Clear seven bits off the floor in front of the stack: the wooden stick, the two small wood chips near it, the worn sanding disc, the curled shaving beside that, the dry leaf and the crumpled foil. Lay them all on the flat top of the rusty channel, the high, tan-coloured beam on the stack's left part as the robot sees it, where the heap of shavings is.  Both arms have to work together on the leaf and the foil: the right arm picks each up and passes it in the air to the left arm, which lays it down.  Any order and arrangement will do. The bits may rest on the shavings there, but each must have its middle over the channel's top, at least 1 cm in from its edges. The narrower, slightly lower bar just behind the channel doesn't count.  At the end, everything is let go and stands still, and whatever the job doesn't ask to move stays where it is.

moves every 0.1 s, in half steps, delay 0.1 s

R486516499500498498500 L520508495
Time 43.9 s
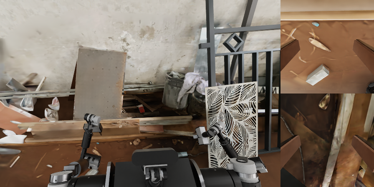C548 R614794383495595530494470595075e672766315 L384793391499600498600501504075e380770327

R472530498500496496500 L540514492
R450550501501484486500 L577524486502508498500
R431566508501474478500 L605532482502514498500
R423566516500464470500 L617536478502520498500
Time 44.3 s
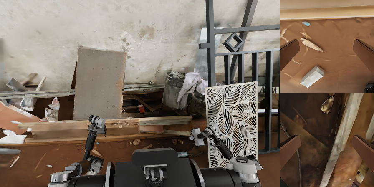C548 R606803383501595530484470594075e666768317 L396797389499600499600501500075e386773324

R425564520500458464500 L621536481504526496500
R425562522502456462500 L623536483506532496464
R427562520502454462500 L623536483506536496464
R427562516504454462500 L623538485504538496484
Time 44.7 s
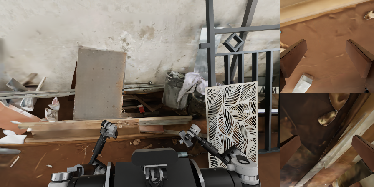C548 R590817388517593533448479583075e651771329 L422805386502600503598499479048e397777319

R429566514506456460500 L621538487506540496495
R435566510506460464500 L621536491506542494500
R440564507504466470500e423528484 L621538493506544494500
R462550506503478480500e442534463 L618538495506544496500e511492517
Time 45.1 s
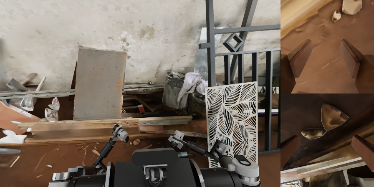C548 R576831391529585545421495561075e636773335 L449813384507600507586497449039e403778317

R480540501501490490500 L618536495506544496500e511486525
R494520502 L616536498508544494500
R498504500e490518467 L618536499506542494500
Re488522457 L616538498506540496500
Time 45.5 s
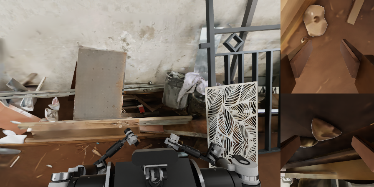C548 R573837392532582548417500555075e629777331 L475821383514599509564498424039e409776321

R498504496 L618540503506538496500
L606546502504532496500
Re497508484 L554526501502516498500e523482517
Re494514472 L550528503502514498500
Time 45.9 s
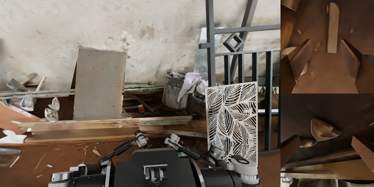C548 R572837392532582548417500555075e627779327 L498830383519598508543499410039e419771325

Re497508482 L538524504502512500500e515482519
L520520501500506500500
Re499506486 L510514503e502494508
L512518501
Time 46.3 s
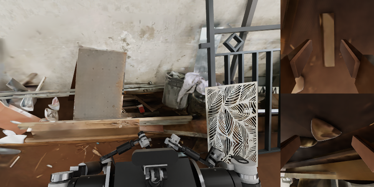C548 R572838392532582548417500555075e626780324 L505835383520598508537500407039e421769328

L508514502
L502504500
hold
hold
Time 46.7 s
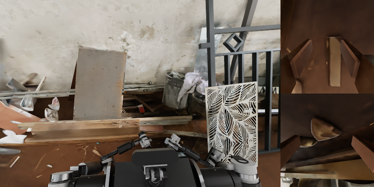C548 R573838392532582548417500555075e626781323 L506837384520598508537500407039e422768329

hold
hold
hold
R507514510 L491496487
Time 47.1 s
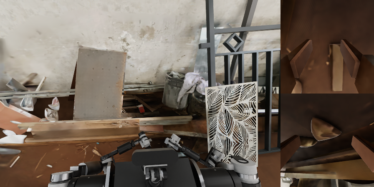C548 R573838392532582548417500555075e626781323 L506837384520598508537500407039e422768328

R515528521500500502500 L479492475500500502500
R515528521 L464488464498498506500
R513526517 L454484459498498506500
R509518511e495508482 L467494472e486524469
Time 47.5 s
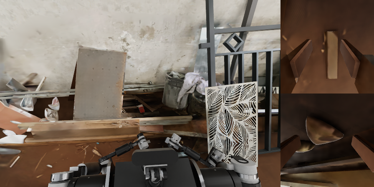C548 R575843396531582548417500555075e627781323 L500835378517598507538500407039e418771326

R506510506e493508480 L481502483500498502500e499516474
R502506500500500500472 L495502490
R500502500502500500472
R500500500500500500489
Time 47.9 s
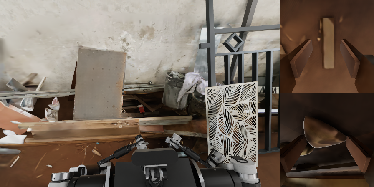C548 R576845397531582548417500555055e626782321 L496835375516598507538500408039e416774322

R500500500500500500494
R500500500500500500495
R500500500500500500495
R500500500500500500505
hold
R500500496500488500500
R498500492500474500500
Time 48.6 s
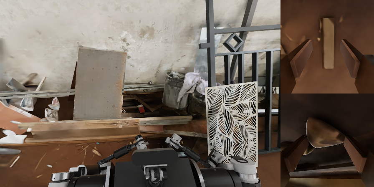C548 R576845397530582549415499553051e628782320 L496835375516598507538500408039e416774322

R501500484500458500500
R501500478500448500500
R505502480500458498500e566496466
R507500486500470498500e542500464
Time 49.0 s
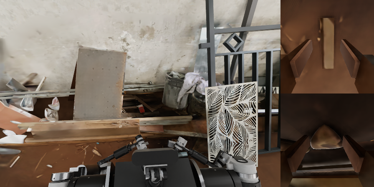C548 R575844394513582556403499524048e641780317 L496835375516598507538500408039e416774322

R504500492500486500527
R504500498500498500527
R500500500500500500508
hold
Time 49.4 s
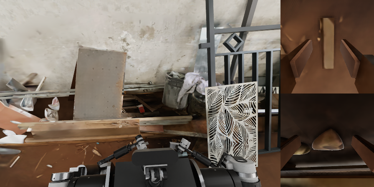C548 R575845392508582557401500515074e646780313 L496835375516598507538500408039e416774322

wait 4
R500488500
R500476500
R500478500494500502500
R500484500486500501500
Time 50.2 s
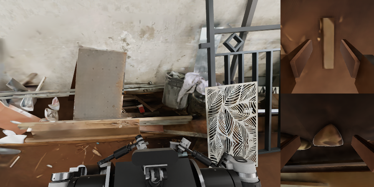C548 R575842392508583556401500515074e645780315 L496835375516598507538500408039e416774322

R498482500470500504500e488492533
R496480498456500508500e481486551
R498478500447500509500
R498476500443500509500
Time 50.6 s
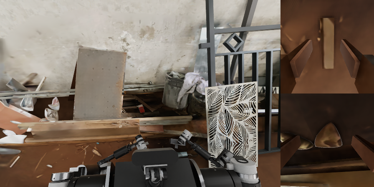C548 R576838390505595531401500515074e643778323 L496835375516598507538500408039e416774322

R498482502460500508500
R496490504478500505500
R498496500490500501500
hold
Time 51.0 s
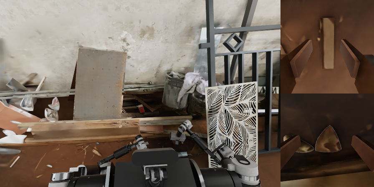C548 R575836390501600505401500515074e638774333 L496835375516598507538500408039e416774322

hold
hold
R506498500504512500500 L500524500
R512496499508524500500 L502548500
R508498496504514500500e507506484 L500532498e496498504
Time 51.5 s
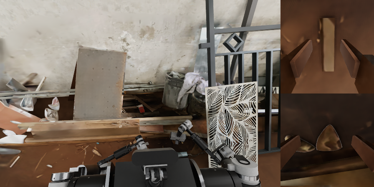C548 R576835390501600507402499521074e638774332 L497838375516598507539500408039e416774322

R510496497510530501500 L500524498498498502500
R514492497520556501500 L502534502
R514494493524566501460 L504528502
R514496495524568501460 L502516500
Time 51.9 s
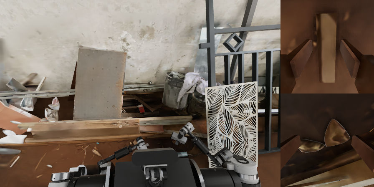C548 R579834390504598517414495551063e638778325 L497845375515599507539500408039e416774322

R512496501524568501460 L502506500500500500462
R512498505526568501468 L500502500500500500462
R509500513526568501483 L500500500500500500477
R509502521526568501500 L500500500500500500477
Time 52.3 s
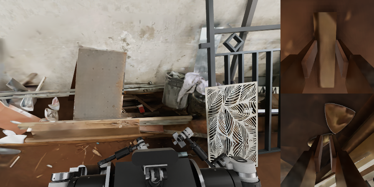C548 R582833391517593531452480585007e632783316 L498846375515599507540500408024e417774322

R508504529526564501500 L500500500500500500477
R506504532526560501500
R505506526518544503500
R503510520510526503500
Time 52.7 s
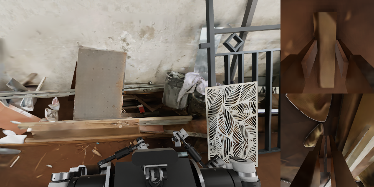C548 R584834398532587537495462592003e621785313 L498846375515599507540500408024e417774321

R503506512504512500500
hold
hold
hold
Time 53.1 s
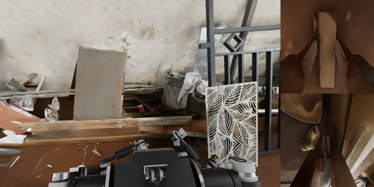C548 R585835400535586537503460591003e618785314 L498846375515599507540500408024e417774322

hold
R512520505 L498478502
R524538509 L496458504
R524540509 L483424515500504500490
R500500500 L500500500500500500490
R500500500500500500505 L500500500500500500490
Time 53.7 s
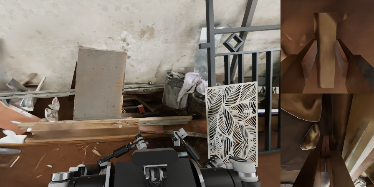C548 R586835400535586537503459591001e618785313 L496838376515599506539500408024e415773324

R502502500500500500505 L490476497
R500500500500500500505 L498488506
hold
hold
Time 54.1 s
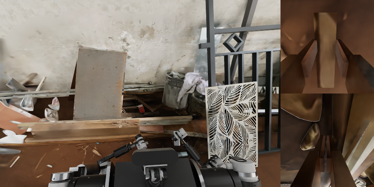C548 R586835400535586537503459591002e620785312 L495837376515599506538500408024e415773324

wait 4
R514498493505502516500 L498476502
R529498484510504531500 L494452504
R547502483514506543500 L479418521500504500490
R555504489517506553500 L462394534500506502490e503482526
R544512494512506537500 L451386545502510502490e498476534
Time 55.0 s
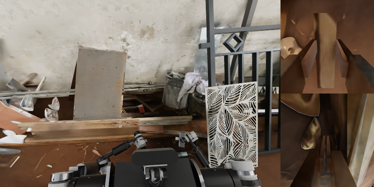C548 R591834398511589545517454587002e632786301 L491824378514599505536499407024e414770328

R528522500507504518500 L447384549500512502490
R512528509504502508500 L439386555500512502490
R507532512 L437388557502514502490
R501530516 L430396562502516500490
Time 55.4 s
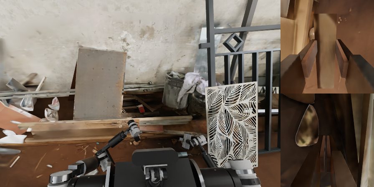C548 R597839399500587549526453584002e641785292 L479799389513599503527500404024e411762339

R499528514 L428402568500516500490
R499518510 L418418576500516500490e434428566
R500512506 L411432583502516496490e423430560
R500508500496500500500 L407456585502514496490
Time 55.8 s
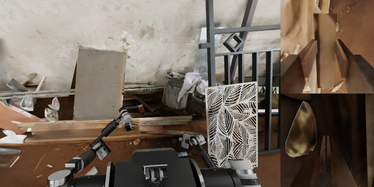C548 R597844402501587549526453584002e640786293 L462780403514599501514500401024e401749352

R498504492492502500500 L411476583500512496490
R497500488488504501500 L437496559500506496490
R495500484484506501500 L462510534500502498490
R495500482484506501500 L483522515
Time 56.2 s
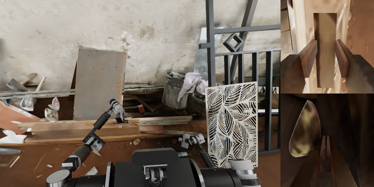C548 R596845399501591542528460587002e638786296 L447777418517599501506500400024e390741357

R495500480482508501500 L496528504
R495502480482508501500 L500522498
R493500484484506501500 L498512498
R497500486486504501500 L500504500500500500514
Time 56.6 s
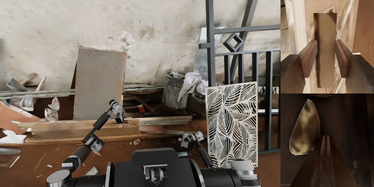C548 R595845394503596529533472590002e635786300 L446781419517599501506500400024e388742357

R497500490490504501500 L500500500500500500508
R500488500
R500476508
R500468504496500500500
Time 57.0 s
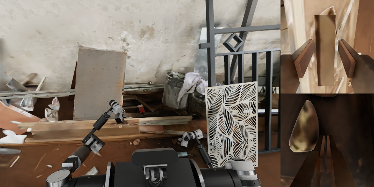C548 R595844393503597523535478591002e633785304 L446782419517599501506500400033e388742357

R498464496492500500500
R491464481482500503540
R486466465472500504540e492490544
R487480473480500503525e494492534
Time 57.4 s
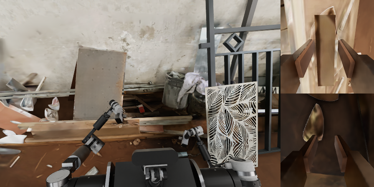C548 R594837389502599511536489593034e631784309 L446782419517599501506500400032e388742357

R491494483488500501507
R495500490492500502500
hold
hold
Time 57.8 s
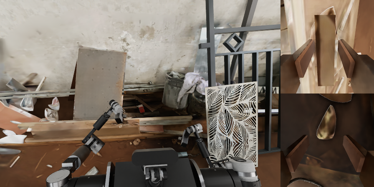C548 R592835386501600502536498593049e630783313 L446782419517599501506500400032e388742357

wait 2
R498522500500504498500
R498546500500510498500
R498548498500508500500
R500540498
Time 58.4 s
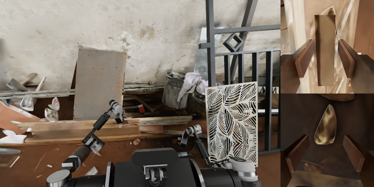C548 R592841387501600503539497592049e629784312 L446782419517599501506500400032e388742357

R500528498
R500518498
R500508500500500500460
R500502500500500500460
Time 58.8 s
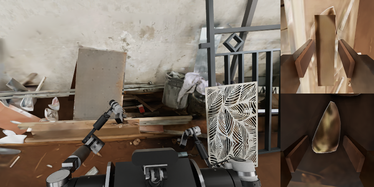C548 R592846386501600503540497592039e629784310 L446782419517599501506500400032e388742357

R500500500500500500472
R500500500500500500472
R500500500500500500472
hold
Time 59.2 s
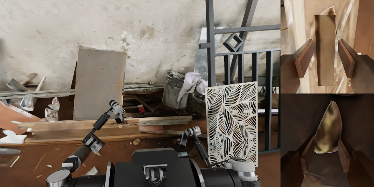C548 R592846386501600503540497592029e629784310 L446782419517599501506500400032e388742357

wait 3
R496478500 L500488500
R490458499502498502490 L500476500
R460434506513494515490 L502472496496498492500
R432414506519488523490 L502472492493496486500
R414416503523484527490 L505466480482490471500
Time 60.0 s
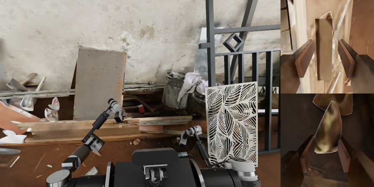C548 R586835387494599509537494593029e628785309 L446777418521598499507497400032e388742357

R403422507528482532490 L510462468472484456500
R400426504530480534490 L512462465469482448540
R396430504530478536490 L514462463465480444540
R396432504530478536490 L514464461463480442521
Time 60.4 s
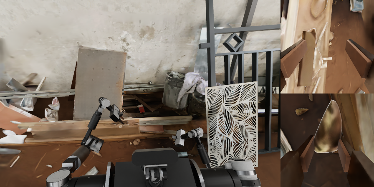C548 R564818389467591527526481595029e626786303 L448768411553583484513473405063e386746353

R398434504530478536490 L514464461463480442500
R398436504530478538490 L512464463463480442500
R398436504530478538490 L514464461463480442500
R398436502530478536490 L516468463465482446500
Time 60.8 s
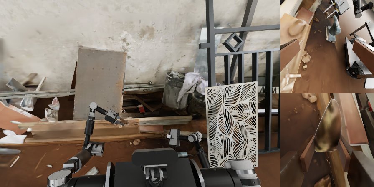C548 R541803390438569538517464592029e623788296 L452760403586545476507442419074e387757344

R396436502530478536490 L516470463469484450500
R396436504528480536490 L518480473478488465500
R398436504528480536490e479500509 L521492481487494479500
R396436504528480536490e473500521 L513496491493498490500
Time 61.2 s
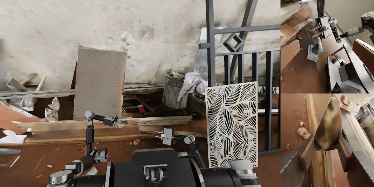C548 R518788392417539539515448584029e618788293 L455754396597512480495427432074e394767332

R398438504526480532490
R394438504524482529490
R392438506522484529490
R387438508521484527490
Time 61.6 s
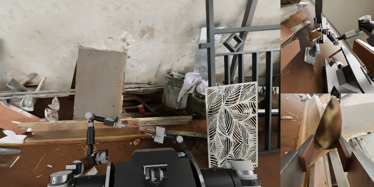C548 R496774393406510531518435574029e608787299 L456754396598508480493426433074e395769331

R385436510519486523490
R389440510513490517490 Le486502497
R391446512509492513490 Le484502497
R419462512506496508490
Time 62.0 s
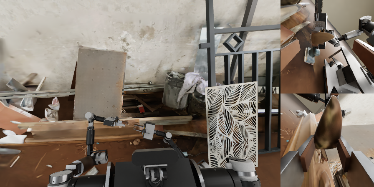C548 R472762395403492523521429567029e590783307 L456754396598508480493426433074e394769331

R448474507
R476488503e495494518
R494496502e507500512
hold
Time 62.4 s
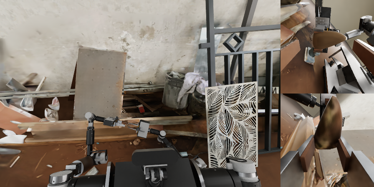C548 R462758396403489522523429566029e582779311 L456754396598508480493426433074e394769330

hold
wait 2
L523502491496498502500
L547506483492498504500
L549506483
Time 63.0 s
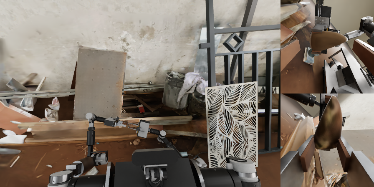C548 R462758396403490522522428566029e583779312 L460754394598509481494424435074e395770329

L541504486
L529502492
L518502495e488504495
L508500498498500500460e482502497
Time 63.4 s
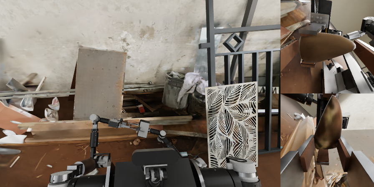C548 R462758396403490522522429566029e583779312 L467755392598509481494423436074e400772327

L500502498498500500460
L500500500500500500460
L500500500500500500460
L500500500500500500460
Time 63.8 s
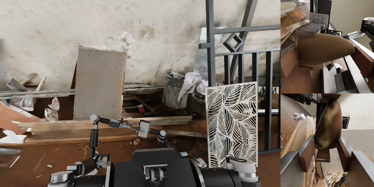C548 R462758396403490522522429566029e583779312 L468755392598509481494423437058e398772326

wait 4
R500500498500500500514
R500500500500500500512
R500500500500500500506
hold
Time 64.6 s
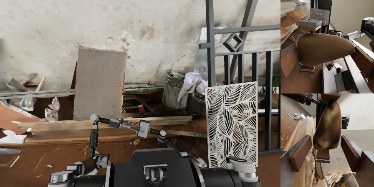C548 R462758396403490522523429566042e583779312 L468755392598509481494423436058e398772326

hold
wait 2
R512500497 L488500503
R524502495 L478498505
R540508494 L462498508
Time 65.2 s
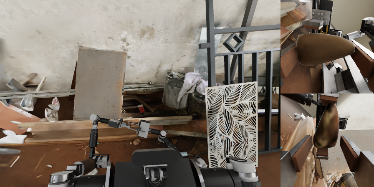C548 R464757396403489522523428566040e585780312 L466755392598509481494423437058e396772327

R552510493502498496500 L449498511500500502490
R583528491507494484500e591518515 L415502517503500512490
R611544490509492474500e621518523 L385506524505498520490
R620560495514488465500 L372514527504498528490
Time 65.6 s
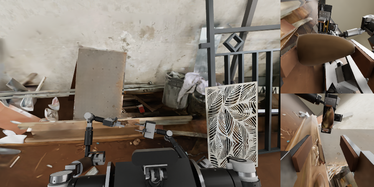C548 R479762394402496518515425565040e599783313 L451755395597515481499423436058e387768330

R620568499518486457500 L370520527506498536490
R616570502521484451534 L370522527508498544490
R612572504523482449534 L370526525509498549490
R608570506523482447513 L372526525511498551490
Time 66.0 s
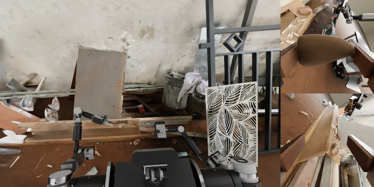C548 R504777392404528508480418553067e624781323 L423760400588544483522430432058e367759336

R606570506523482445500 L375526523509498553490
R606570506525480443500 L375526523509498555490
R606570506525480443500 L375526523511498555490
R604568506523480445500 L375526523509498555490
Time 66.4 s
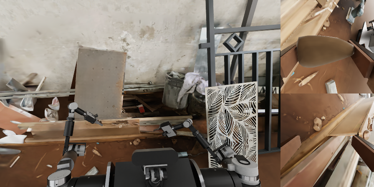C548 R527793392423564502440427533074e640772334 L396767405564576489548449428057e352747339

R604568506523480445500 L375526523509498555490e462462504
R604570508525482443500 L375526523509498553490e466470500
R604570506523482445500 L375528523509498551490
R604572506521480447500 L379532521507498546490
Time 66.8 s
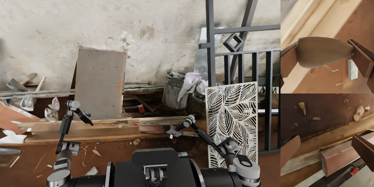C548 R550808393457590507411456511074e649764342 L368773410528596496565478427057e343740340

R604576508523480449500 L385534518506498542490
R594582509521484455500 L421532512504498528490
R586588509516486459500e499520476 L454530505503500516490
R554572509509492474500e488530469 L480530503500500508490
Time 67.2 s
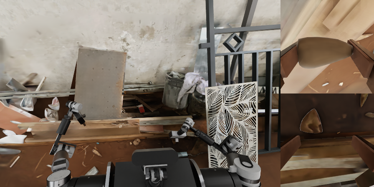C548 R571826395490598519401491493074e653762343 L348780414502600500569499427057e337737337

R520556505503496490500 L496532500
R508528502 L500522500
R502506498 L500510498
Re489514485 L500504500500502500514
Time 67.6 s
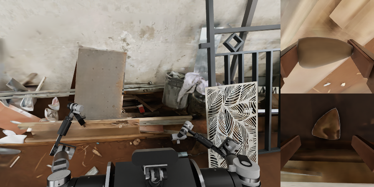C548 R576835397498598522400500490074e651766339 L346785414500600500569500428057e337738336

Re491514485 L500502500500502500513
L500500500500500500508
hold
hold
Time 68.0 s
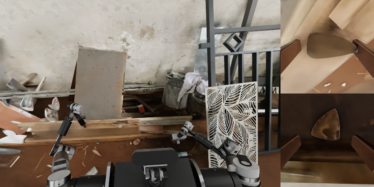C548 R576835396498598521401500490074e650767338 L346785414500600500568500427070e337738336

hold
hold
hold
hold
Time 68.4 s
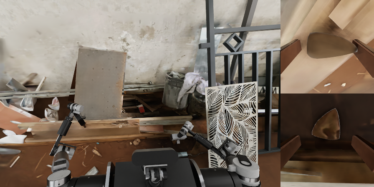C548 R576835396498598522400500490074e650767337 L346785414500600500568500427070e337738336

hold
R502516504
R502532506
R500538508
R499538510e481520483
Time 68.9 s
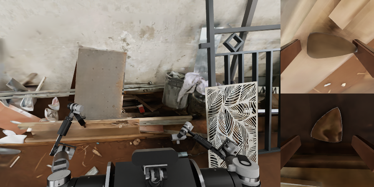C548 R576839398498598522400500490074e649768336 L346785414500600500568500427070e337738336

R500530508e479520481
R498524506
R498514504
R500508500
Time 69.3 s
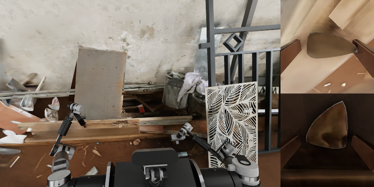C548 R576845400498598522400500490074e646771334 L346785414500600500568500427070e337738336

R500504500500500500460
R500500500500500500460
R500500500500500500460
R500500500500500500460
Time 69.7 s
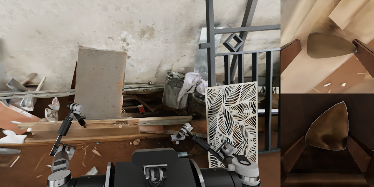C548 R576846400498598522400500490057e646771334 L346785414500600500568500427070e337738336

R500500500500500500460
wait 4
R493488486500502502490 L500488500
R486474469498502506490 L500476500
R452450465491506520490 L514466499500500494500
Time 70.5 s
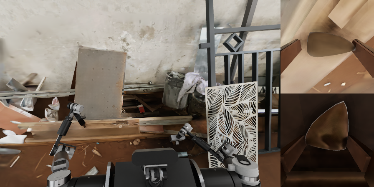C548 R575844397497598521400499491057e646771333 L346784414500600500568500427070e337738336

R424430468486512529490 L526460495501498488500
R407420479484514537490 L567456490500496470500
R396418488482514541490 L601456486499494454500
R394420498480516543490 L615462486499494446504
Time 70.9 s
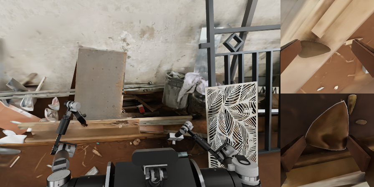C548 R558829391475596512403474501057e643772333 L357775412517599499569488429070e339738337

R394422504479516545490 L621466485497494442500
R395422508479516547490 L621470483497494440500
R395424512479518547490 L619472483497492438500
R395426514477518545490 L619474483497492438500
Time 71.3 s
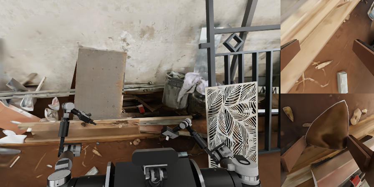C548 R535812393444583503419444518057e634774334 L383767409558581500560457433074e348747336

R397424516477516545490 L619472483497492438500e581570478
R397424518479518547490 L619472483495494438500e594572475
R395426520477518547490 L621472483497494438500
R395426518477516545490 L625474483497494442500
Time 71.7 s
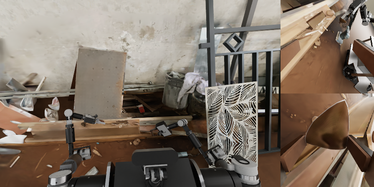C548 R512795397419558500446425538057e620777332 L409761405589545503537432436074e366762331

R393424520480516543490 L629476483497494448500
R391424518482514539490 L627480485496496458500
R391424518482512537490 L625486489498496466500
R389424516484512533490 L592492495499498482500
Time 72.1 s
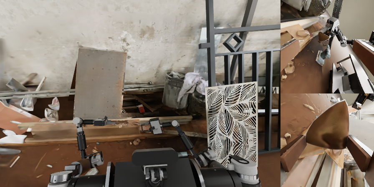C548 R489779402405530504477419555057e602777329 L437755403599511507513422439074e387773324

R385426512486510529490 L562500497498500494500
R386434506489508523490 L530500500
R388440502491506518490 L508500498
R416458499495502510490
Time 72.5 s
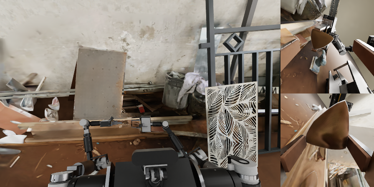C548 R464764404401512510497423563057e584773327 L448755402600505507509421439074e397775321

R444474497
R474488499e497492516 Le486502497
R494496498e509500511 Le486502497
hold
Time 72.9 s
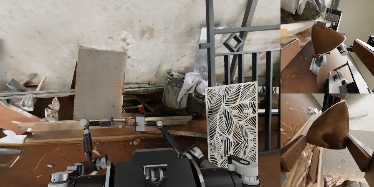C548 R455759404401509510500423564057e577769329 L448755402600505507509421439074e396775320

hold
hold
hold
hold
hold
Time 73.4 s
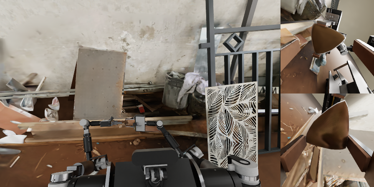C548 R455759404401509510500423564057e578769329 L448755402600506507509421440074e396775320

hold
L524500499
L550500499
L552500499
L546502501
L532502502e494504496
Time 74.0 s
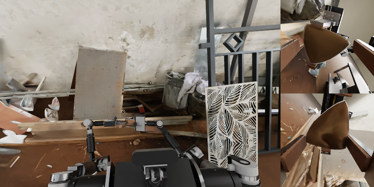C548 R455759404401509510500423564057e578769329 L457755402600506507509421440074e401776319

L518500501e480504495
L506502498500502500460
L502500500500500500460
L500500500500500500460
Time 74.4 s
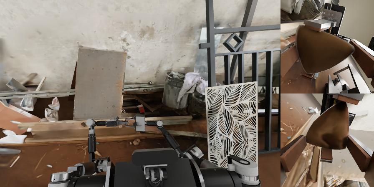C548 R455759404401509510500423564057e578769329 L460755403600505507508421440063e400776319

L500502500500500500460
L500502500500500500460
hold
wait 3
R500500500500500500514
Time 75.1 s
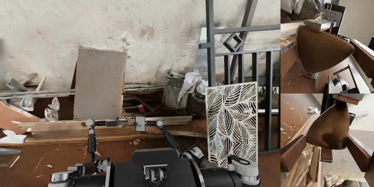C548 R455759404401509510500423564057e578769329 L460755403600505507508421440063e400776319

R500500500500500500512
R500500500500500500507
hold
hold
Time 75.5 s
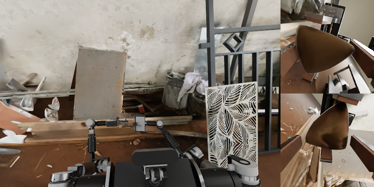C548 R455759404401509510500423564070e578770329 L460755403600505507508421439063e400776319

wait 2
R512500501 L488498499
R524500503 L476498499
R536506504498502500500 L464498500
R546508501496504498500 L454498499
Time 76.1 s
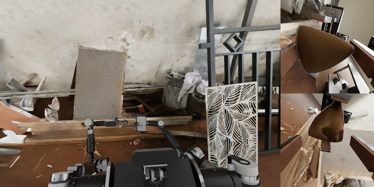C548 R458759404401509510500423564070e581771329 L457755402600505507508421440063e397776319

R556518497488512495500e561530487 L422502502501500510490e433492508
R562524495480518493500e569534478 L392506502501500518490e411484515
R567534490475522489500 L377512507499500526490
R569538490471526486500 L375516513498500532490
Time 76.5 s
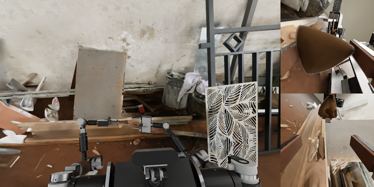C548 R470763403403515519504432573070e591777325 L438756402599515506516422440063e383773321

R571546488465530486500 L375516515500500538490
R571548486461536484500 L375518515500500542490
R571550484459538484460 L375520515497500546490
R571552486459540484460 L377520515497500550490
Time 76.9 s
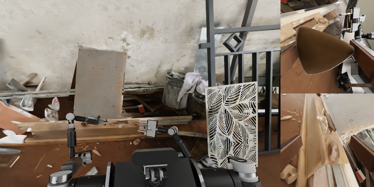C548 R486773401413534535517454587059e598783314 L411761405590543505538429440063e362763327

R571554484457542482481 L379518515499502550490
R569554482455544481495 L379518513499502550490e443440525
R569552484457546484500 L379520513499500552490e451442521
R567552482457546484500e471496486 L381520515499500552490
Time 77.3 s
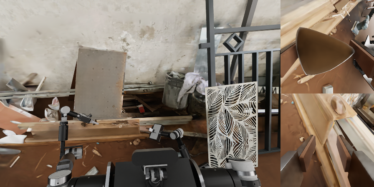C548 R501786397433559545542480588030e592784303 L385766408567574504561448441063e347750333

R567556480455546481500e478494503 L379522515497502552490
R569556482457546482500 L379522513497502550490
R567558478457548482500 L379522513499500548490
R567560476457548482500 L379526515499500546490
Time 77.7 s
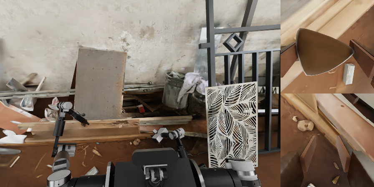C548 R517799392460582540571500571030e585782302 L358771411533594502576474441063e337739335

R568562474459548482500e496492530 L385530514498502542490
R568564472459548482500e510494539 L393534512498502538490
R570570474459548480500 L427532508499500526490
R564574469459548482500 L460528504497500514490
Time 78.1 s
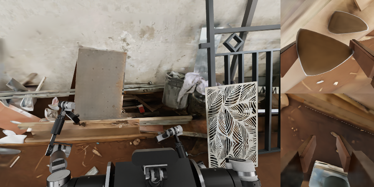C548 R532813386485597521592507538030e582780306 L335778414504600501580497440063e332733335

R556580469465542484500e509496523 L484530503
R550586471469538486500e523502523 L496530502
R535570484480524491500 L500520498
R514550493492510496500 L500510498
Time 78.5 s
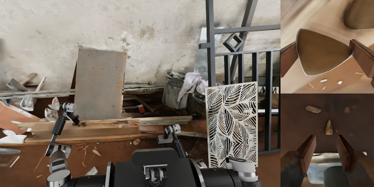C548 R544830380499600498600502507030e583779310 L331784414500600500580500440063e332734334

R504526494 L500504500500500500514
R502506498e512502507 L500502500500500500512
Re512502509 L502500500500500500507
hold
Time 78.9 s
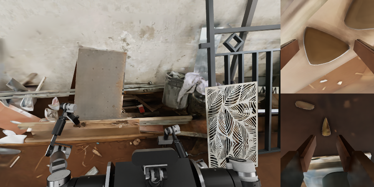C548 R545835379500600496600500504030e584780310 L331785414500600500580500440076e332734334

hold
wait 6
R498524498 L500488500
R498546498500502500500 L500476500
R500546496 L510472495
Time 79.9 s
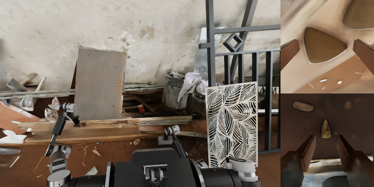C548 R545839379500600496600500504030e585780310 L331783414500600500580500440075e332734334

R500540496e518506505 L521470487
R500528496e522504509 L550472471502500498500
R502518500 L576474458
R500508500500502500471 L599486449504502496500
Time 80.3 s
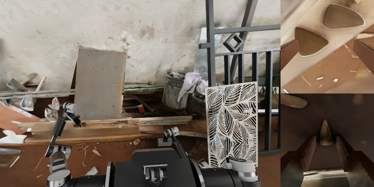C548 R545846379500600496600500503030e588781310 L340777409500600500580500441075e333736333

R500502500500502500471 L613494444504502496500
R500500500500500500487 L619508445504502496470
R500500500500500500486e513502511 L623518451504502494470
R500500500500500500486e515502513 L625532455504502492488
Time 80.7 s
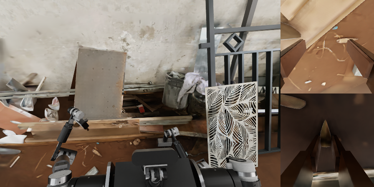C548 R544847379500600496600500502015e588781310 L364776398503600504580500440052e339748329

L624542461506502492500e571572480
L622552467509502490500e574574474
L624560473509502490500
L619566477509504490500
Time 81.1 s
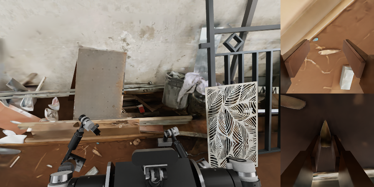C548 R545847379500600496600500502015e590781311 L391786391509599510579498439046e353762324

L617570482511504491500
Re515500511 L615574484511502491500
Re515500513 L615574486511502491500
L613576486513502491500
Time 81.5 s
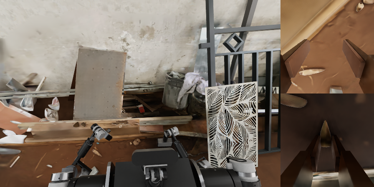C548 R544847379500600496600500502015e591782312 L416801388517597518578498438045e366774315

L613578488513504491500e563546439
L611582490513504491500e563540441
L609584492513502491500
L596586495508500492500
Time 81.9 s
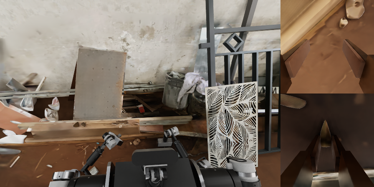C548 R545847379500600496600500503015e592782313 L441817387524593528577499436045e378782303

L586588503508500494500
Re511500511 L556568507
Re511500511 L528548506
L512524505
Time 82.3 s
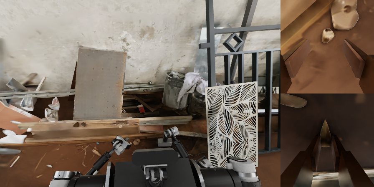C548 R544847379500600496600500502015e593782313 L456833388527590533577500436045e386786297

L502506500
hold
hold
hold
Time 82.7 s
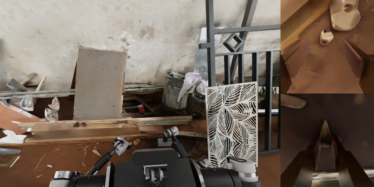C548 R545847379500600496600500503015e593782314 L457835388527591533577500436045e387786297

hold
hold
L508520508
L515540517500498500500
L513540517
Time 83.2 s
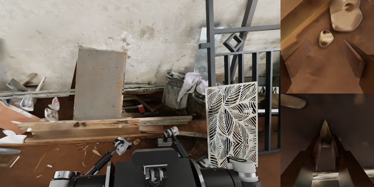C548 R545847379500600496600500503015e593782314 L458838389527590533577500436045e388786297

L511536513
L508524508
L504514506
L502506504500498500460
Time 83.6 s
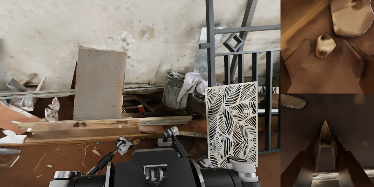C548 R545847379500600496600500502015e593782314 L460845392527591533577500437045e391786299

L500502500500498500460
L500500500500500500476
L500500500500500500476
L500500500500500500476
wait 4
R496476502 L498480500
R492450504500498500490 L494460498500498500490
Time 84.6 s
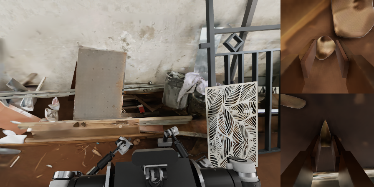C548 R545846379500600496600500502015e593781314 L460844392527591533578500437025e391786299

R465420520506488504490 L480428495502490502490
R440396533512482507490 L464404492502482504490
R424392540516478509490 L455396489502474506490
R415394545517472511490e473466559 L446392491502468508490
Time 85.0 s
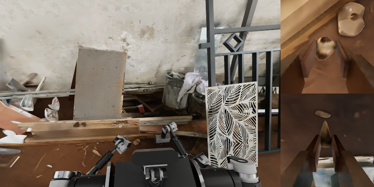C548 R536828383497600501599503512015e589778321 L453828390520591536584503446025e392786299

R413396545517468511490e476462565 L444392495502464506490
R415396547519468511490 L444392501504462506490
R411398547521466513490 L441394511504462506490
R409400547521464513490 L441396521506460504490
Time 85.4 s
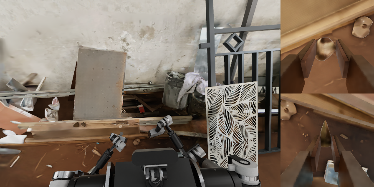C548 R517805393486598513593508536015e582770333 L440805389504591540595509471025e398784303

R409404547523462513490e483450559 L434402534510460501490
R407406547523462515490e489448561 L429408544512460499490
R405418551523460515490 L421424556514464495490
R397426550525458515490 L414438565516468493490e467478546
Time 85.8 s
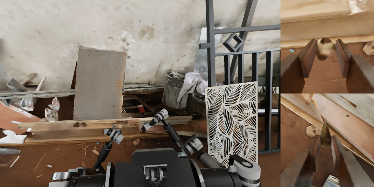C548 R497785403470593523577509563015e577759344 L425785397490588546600510502025e403780313

R391446552525460515490 L412464565517472491490e452488527
R387466556523460515490 L416482565519478491490
R399494549519466513490e477458525 L442502543512488495490
R414514541515474511490e477464517 L465514522506494496490
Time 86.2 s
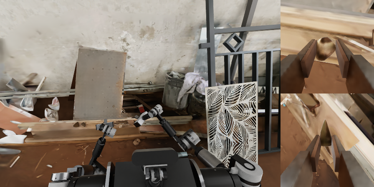C548 R473776415451583527554504584015e571750350 L408778411487583555598502521025e396778318

R446524527510484505490 L483510509
R471528512504492502490 L496504502
R488518505
R498504500
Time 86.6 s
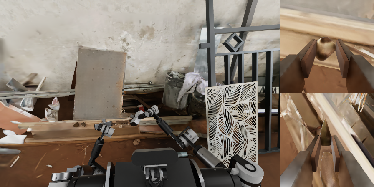C548 R462780420445579527544500590015e568746352 L405779413487582556597500523025e393779316

hold
hold
R498512498 L500512498
R498524496 L500524498
R500520496 L500520498
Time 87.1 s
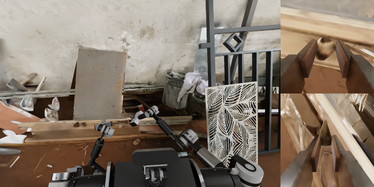C548 R462782420445579527544500590015e568746351 L405781413487582556597500523025e393779315

R500512498 L500512498
R500506500500500500514 L500506498500500500514
R502502500500500500508 L500502500500500500512
L500500500500500500506
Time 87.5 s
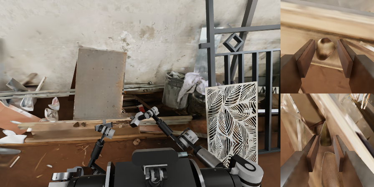C548 R462784420445579527544500590023e568747350 L405784412487582556597500523034e393780313

hold
hold
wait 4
R500488500 L500488500
R500476500 L500476500
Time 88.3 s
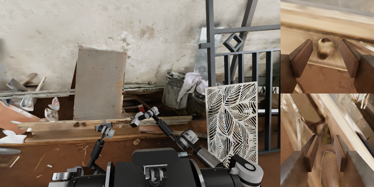C548 R462784420445579527544500590023e568747351 L405783412487582556597500523037e393780314

R508468496502496498500 L516472493498502502500
R517466491502490496500 L531472486
R545470478506472492500 L568476470494510504500
R570474466509458486500 L597480453490516505500
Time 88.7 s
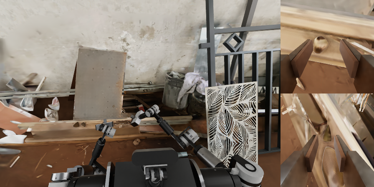C548 R466778417445580524537498593023e571746353 L410778409487583554598502521037e397778317

R584494463511450483500 L611500450492522506537
R586506463513444481500 L615522450494526506537
R586522465513444481521 L605552452498530502516
R582530468513442481521 L597574455500536500500e477530443
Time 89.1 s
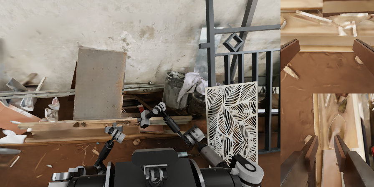C548 R483777409450586510496487599030e583749358 L433780399493585552600506503074e405779315

R578544472513442479507 L582592460502536498500e454532431
R574552474513442479500 L572602468506534494500
R574558474511442481500 L566608470506534494500
R571564478511444481500e527520491 L562610471508532494500
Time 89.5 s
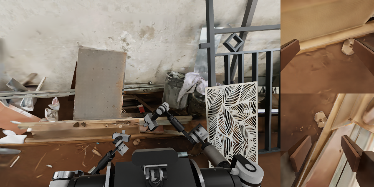C548 R500787402463593498450482585043e593750360 L452799392510583555597504477074e398785301

R569570480513444481500e521524485 L561612477508530492500e468516424
R565574476511444481500 L561614481506528494500e482512435
R567578478511446479500 L556606493506520494500
R567580478511446481500 L554600505504516494500
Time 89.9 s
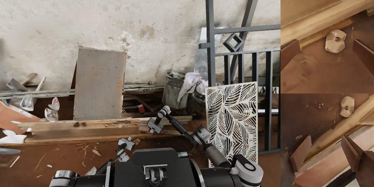C548 R515803397479598494416485553043e599754359 L466822389527578557590501456074e391788288

R569586478511446481500 L535572512502510498500
R569590478511448481500e532536470 L519544517e526502497
R561592479509456484500e524544459 L509520511e527502489
R549594479507464488500 L502504500
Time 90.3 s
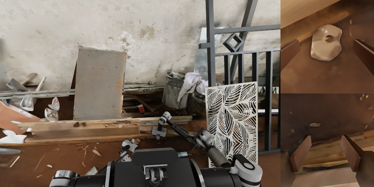C548 R530821393495600498401495514043e606759355 L473836391531577556587500451074e393788287

R531574486504480492500
R514552493500494496500
R506526498e491518479
R502506498e493512484
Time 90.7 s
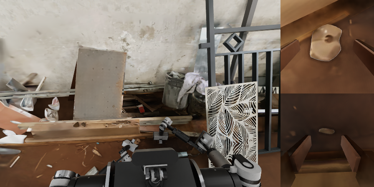C548 R535835391500600500400500501043e609764350 L473836391531577556587500451074e394789286

R496500496
hold
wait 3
R500522500500496500500 L507518512
R498544500500492500500 L515536525
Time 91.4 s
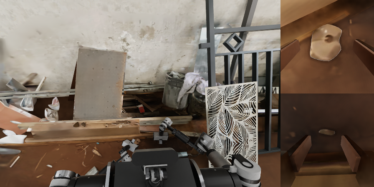C548 R535837390500600500400500500043e608766348 L473837391531577556587500451074e394788286

R500546498 L515534527
R500540498e487518475 L511528523500498500500
R500528498e485518475 L507520516
R498518496 L505512510
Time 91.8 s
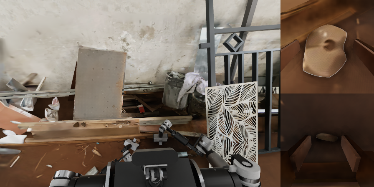C548 R535845390500600500400500497043e606768345 L476844396531577556587500451074e397788290

R500508500500498500460 L504506504500500500460
R500502500500498500460 L500502502500500500460
R500500500500500500471 L500500500500500500460
R500500500500500500471 L500500500500500500460
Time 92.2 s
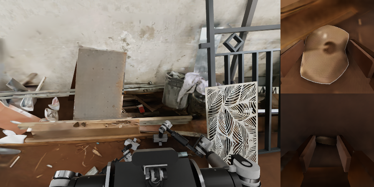C548 R535847390500600500400500497030e605769344 L477845397531577556587500451061e398788290

R500500500500500500471 L500500500500500500460
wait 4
R496478500500502502490 L495486484
R494458500 L492472467
R478428507496516506490 L462462460498504496490
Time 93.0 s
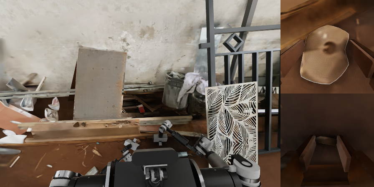C548 R535844390500600499400500498030e605768345 L476843395531577556588500452061e395788289

R461402510493528510490 L432456456496508494490
R447394515491536514490 L400456466494510492490
R439396517489544515490 L379456479495512490490
R439400521487548517490 L368456491494512492490e350460502
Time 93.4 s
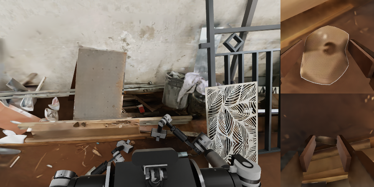C548 R526823392491599494403493522030e600764349 L459833387539576552584493446061e375786285

R441404523487550519490 L368456495494510494490e351444508
R441406525487552519490 L372452497496510494490
R440408527487552519490 L372450499496510496490
R440412531487552519490 L372446499496508496490
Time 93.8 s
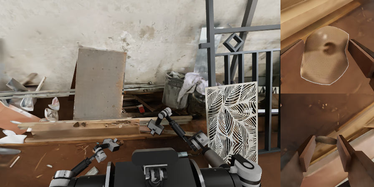C548 R513803397474596491421484559030e592759352 L432823385548576545579486440061e343772286

R438418533485554521490 L374442501496508496490
R434426534485556521490 L376438501496508498490
R432432536485556521490 L378434503498506500490
R426442538485556521490 L382432505500504500490
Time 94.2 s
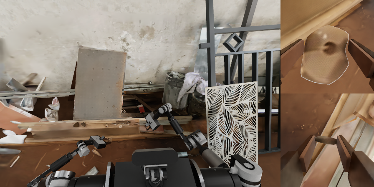C548 R499786405456590496455483588030e584754353 L406810385553575540574482435061e316747288

R422450540485556521490 L384432506500504502490
R414466539485554521490 L383434508
R408480541485554519490 L385432514
R408498537485548517490 L385434518502500504490
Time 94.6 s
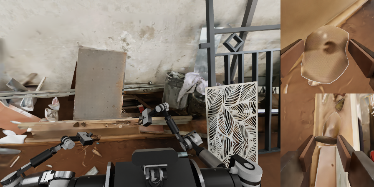C548 R481777414443582508500490600030e574751350 L381795387554575538572482433061e301717287

R412510531487542517490e462482492 L385436522504498506490
R439520519491528512490e482490497 L380440527504496506490
R465524510496514504490 L378444533504496506490
R486514505498506502490 L378452541506494506490
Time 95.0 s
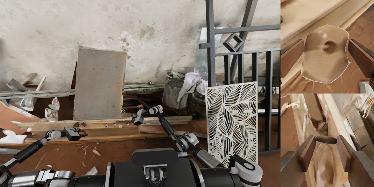C548 R466779420438577518527499596030e567748348 L355782392550576541574487434060e296698285

R498504500 L375460549508492508490
L377472555508492508490
Re511498511 L378482561508494506490
Re513498513 L392494562508494506490e516574531
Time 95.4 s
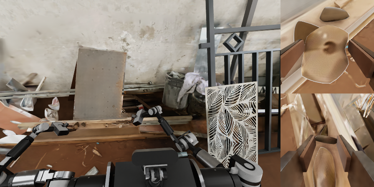C548 R465780420438576518528500596030e566748348 L328775402543577546577494437060e297699286

L408504563508492504490
L442514543506494502490
L468518526
L485526511
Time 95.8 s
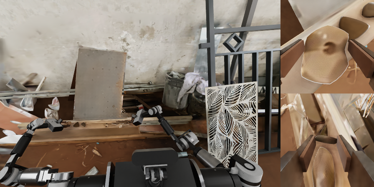C548 R465780421438576518528500596030e568748349 L311777413539577551580500440060e300710292

L498528504
Re513496513 L500520500
Re513496513 L502510500
L500504500500500500514
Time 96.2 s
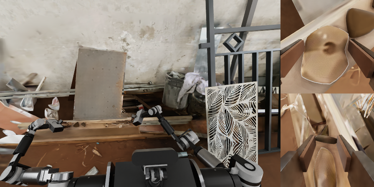C548 R465780420438576518528500596030e569748350 L310782414539577551580500440060e301713294

L500502500500500500512
L500502500500500500507
hold
hold
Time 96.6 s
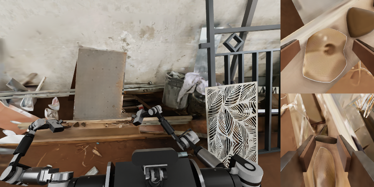C548 R465781420438576518528500596030e569748351 L310782414539577551580500440073e301714294

hold
hold
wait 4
R498512502 L500488500
R498524502 L500476500
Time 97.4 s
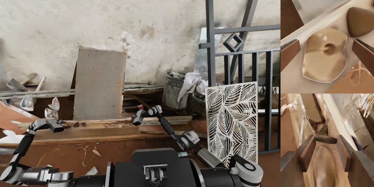C548 R465781421438576518528500596030e570748351 L310782414539577551580500440073e301713294

R498520500 L496456496
R498512500 L490442491
R498506500500500500514 L489440489
R500502500500500500508 L489442487
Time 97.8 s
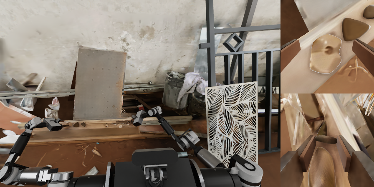C548 R464784421438576518528500596032e569748350 L309772412539577551580500440073e299709292

L492468492
Re508498506 L498492498e500504498
R500488500e507494510 Le502510500
R502476500
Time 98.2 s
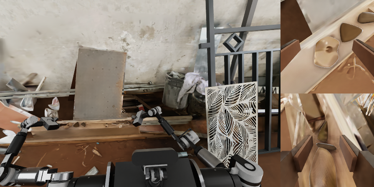C548 R464784421438576518528500596038e570748351 L308767411538577551580500440073e298705291

R510472497
R522472495
R555466489
R581460482
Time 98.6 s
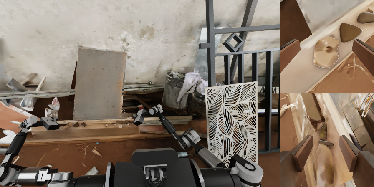C548 R469778420438577518528500596038e573749352 L308767411539577551580500440073e298706291

R571468486
R553478489
R526490493
R504498498e514498509
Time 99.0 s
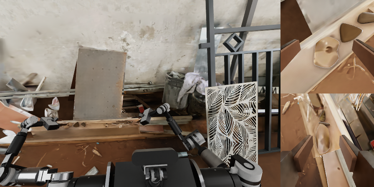C548 R482772417438576518528500596038e582754352 L308767411539577552580500440073e298706291

Re510496509
hold
hold
hold
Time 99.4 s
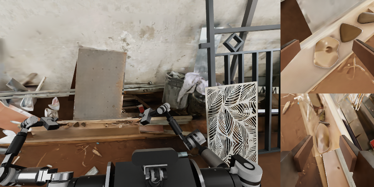C548 R482771417438576518528500596038e583754353 L308767411539577552580500440073e298706291

hold
hold
hold
hold
hold
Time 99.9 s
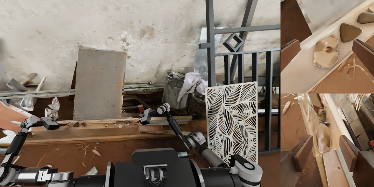C548 R482771417438576518528500596038e583754353 L308767411539577552580500440073e298706291

hold
hold
hold
hold
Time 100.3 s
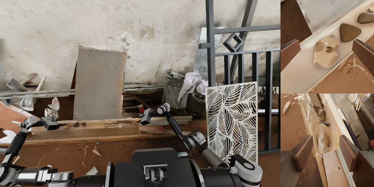C548 R482771417438576518528500596038e583754353 L308767411539577552580500440073e298706291

hold
hold
hold
hold
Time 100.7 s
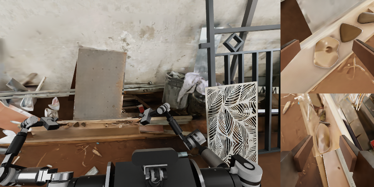C548 R482771417438576518528500596038e583754353 L308767411539577552580500440073e298706291

done
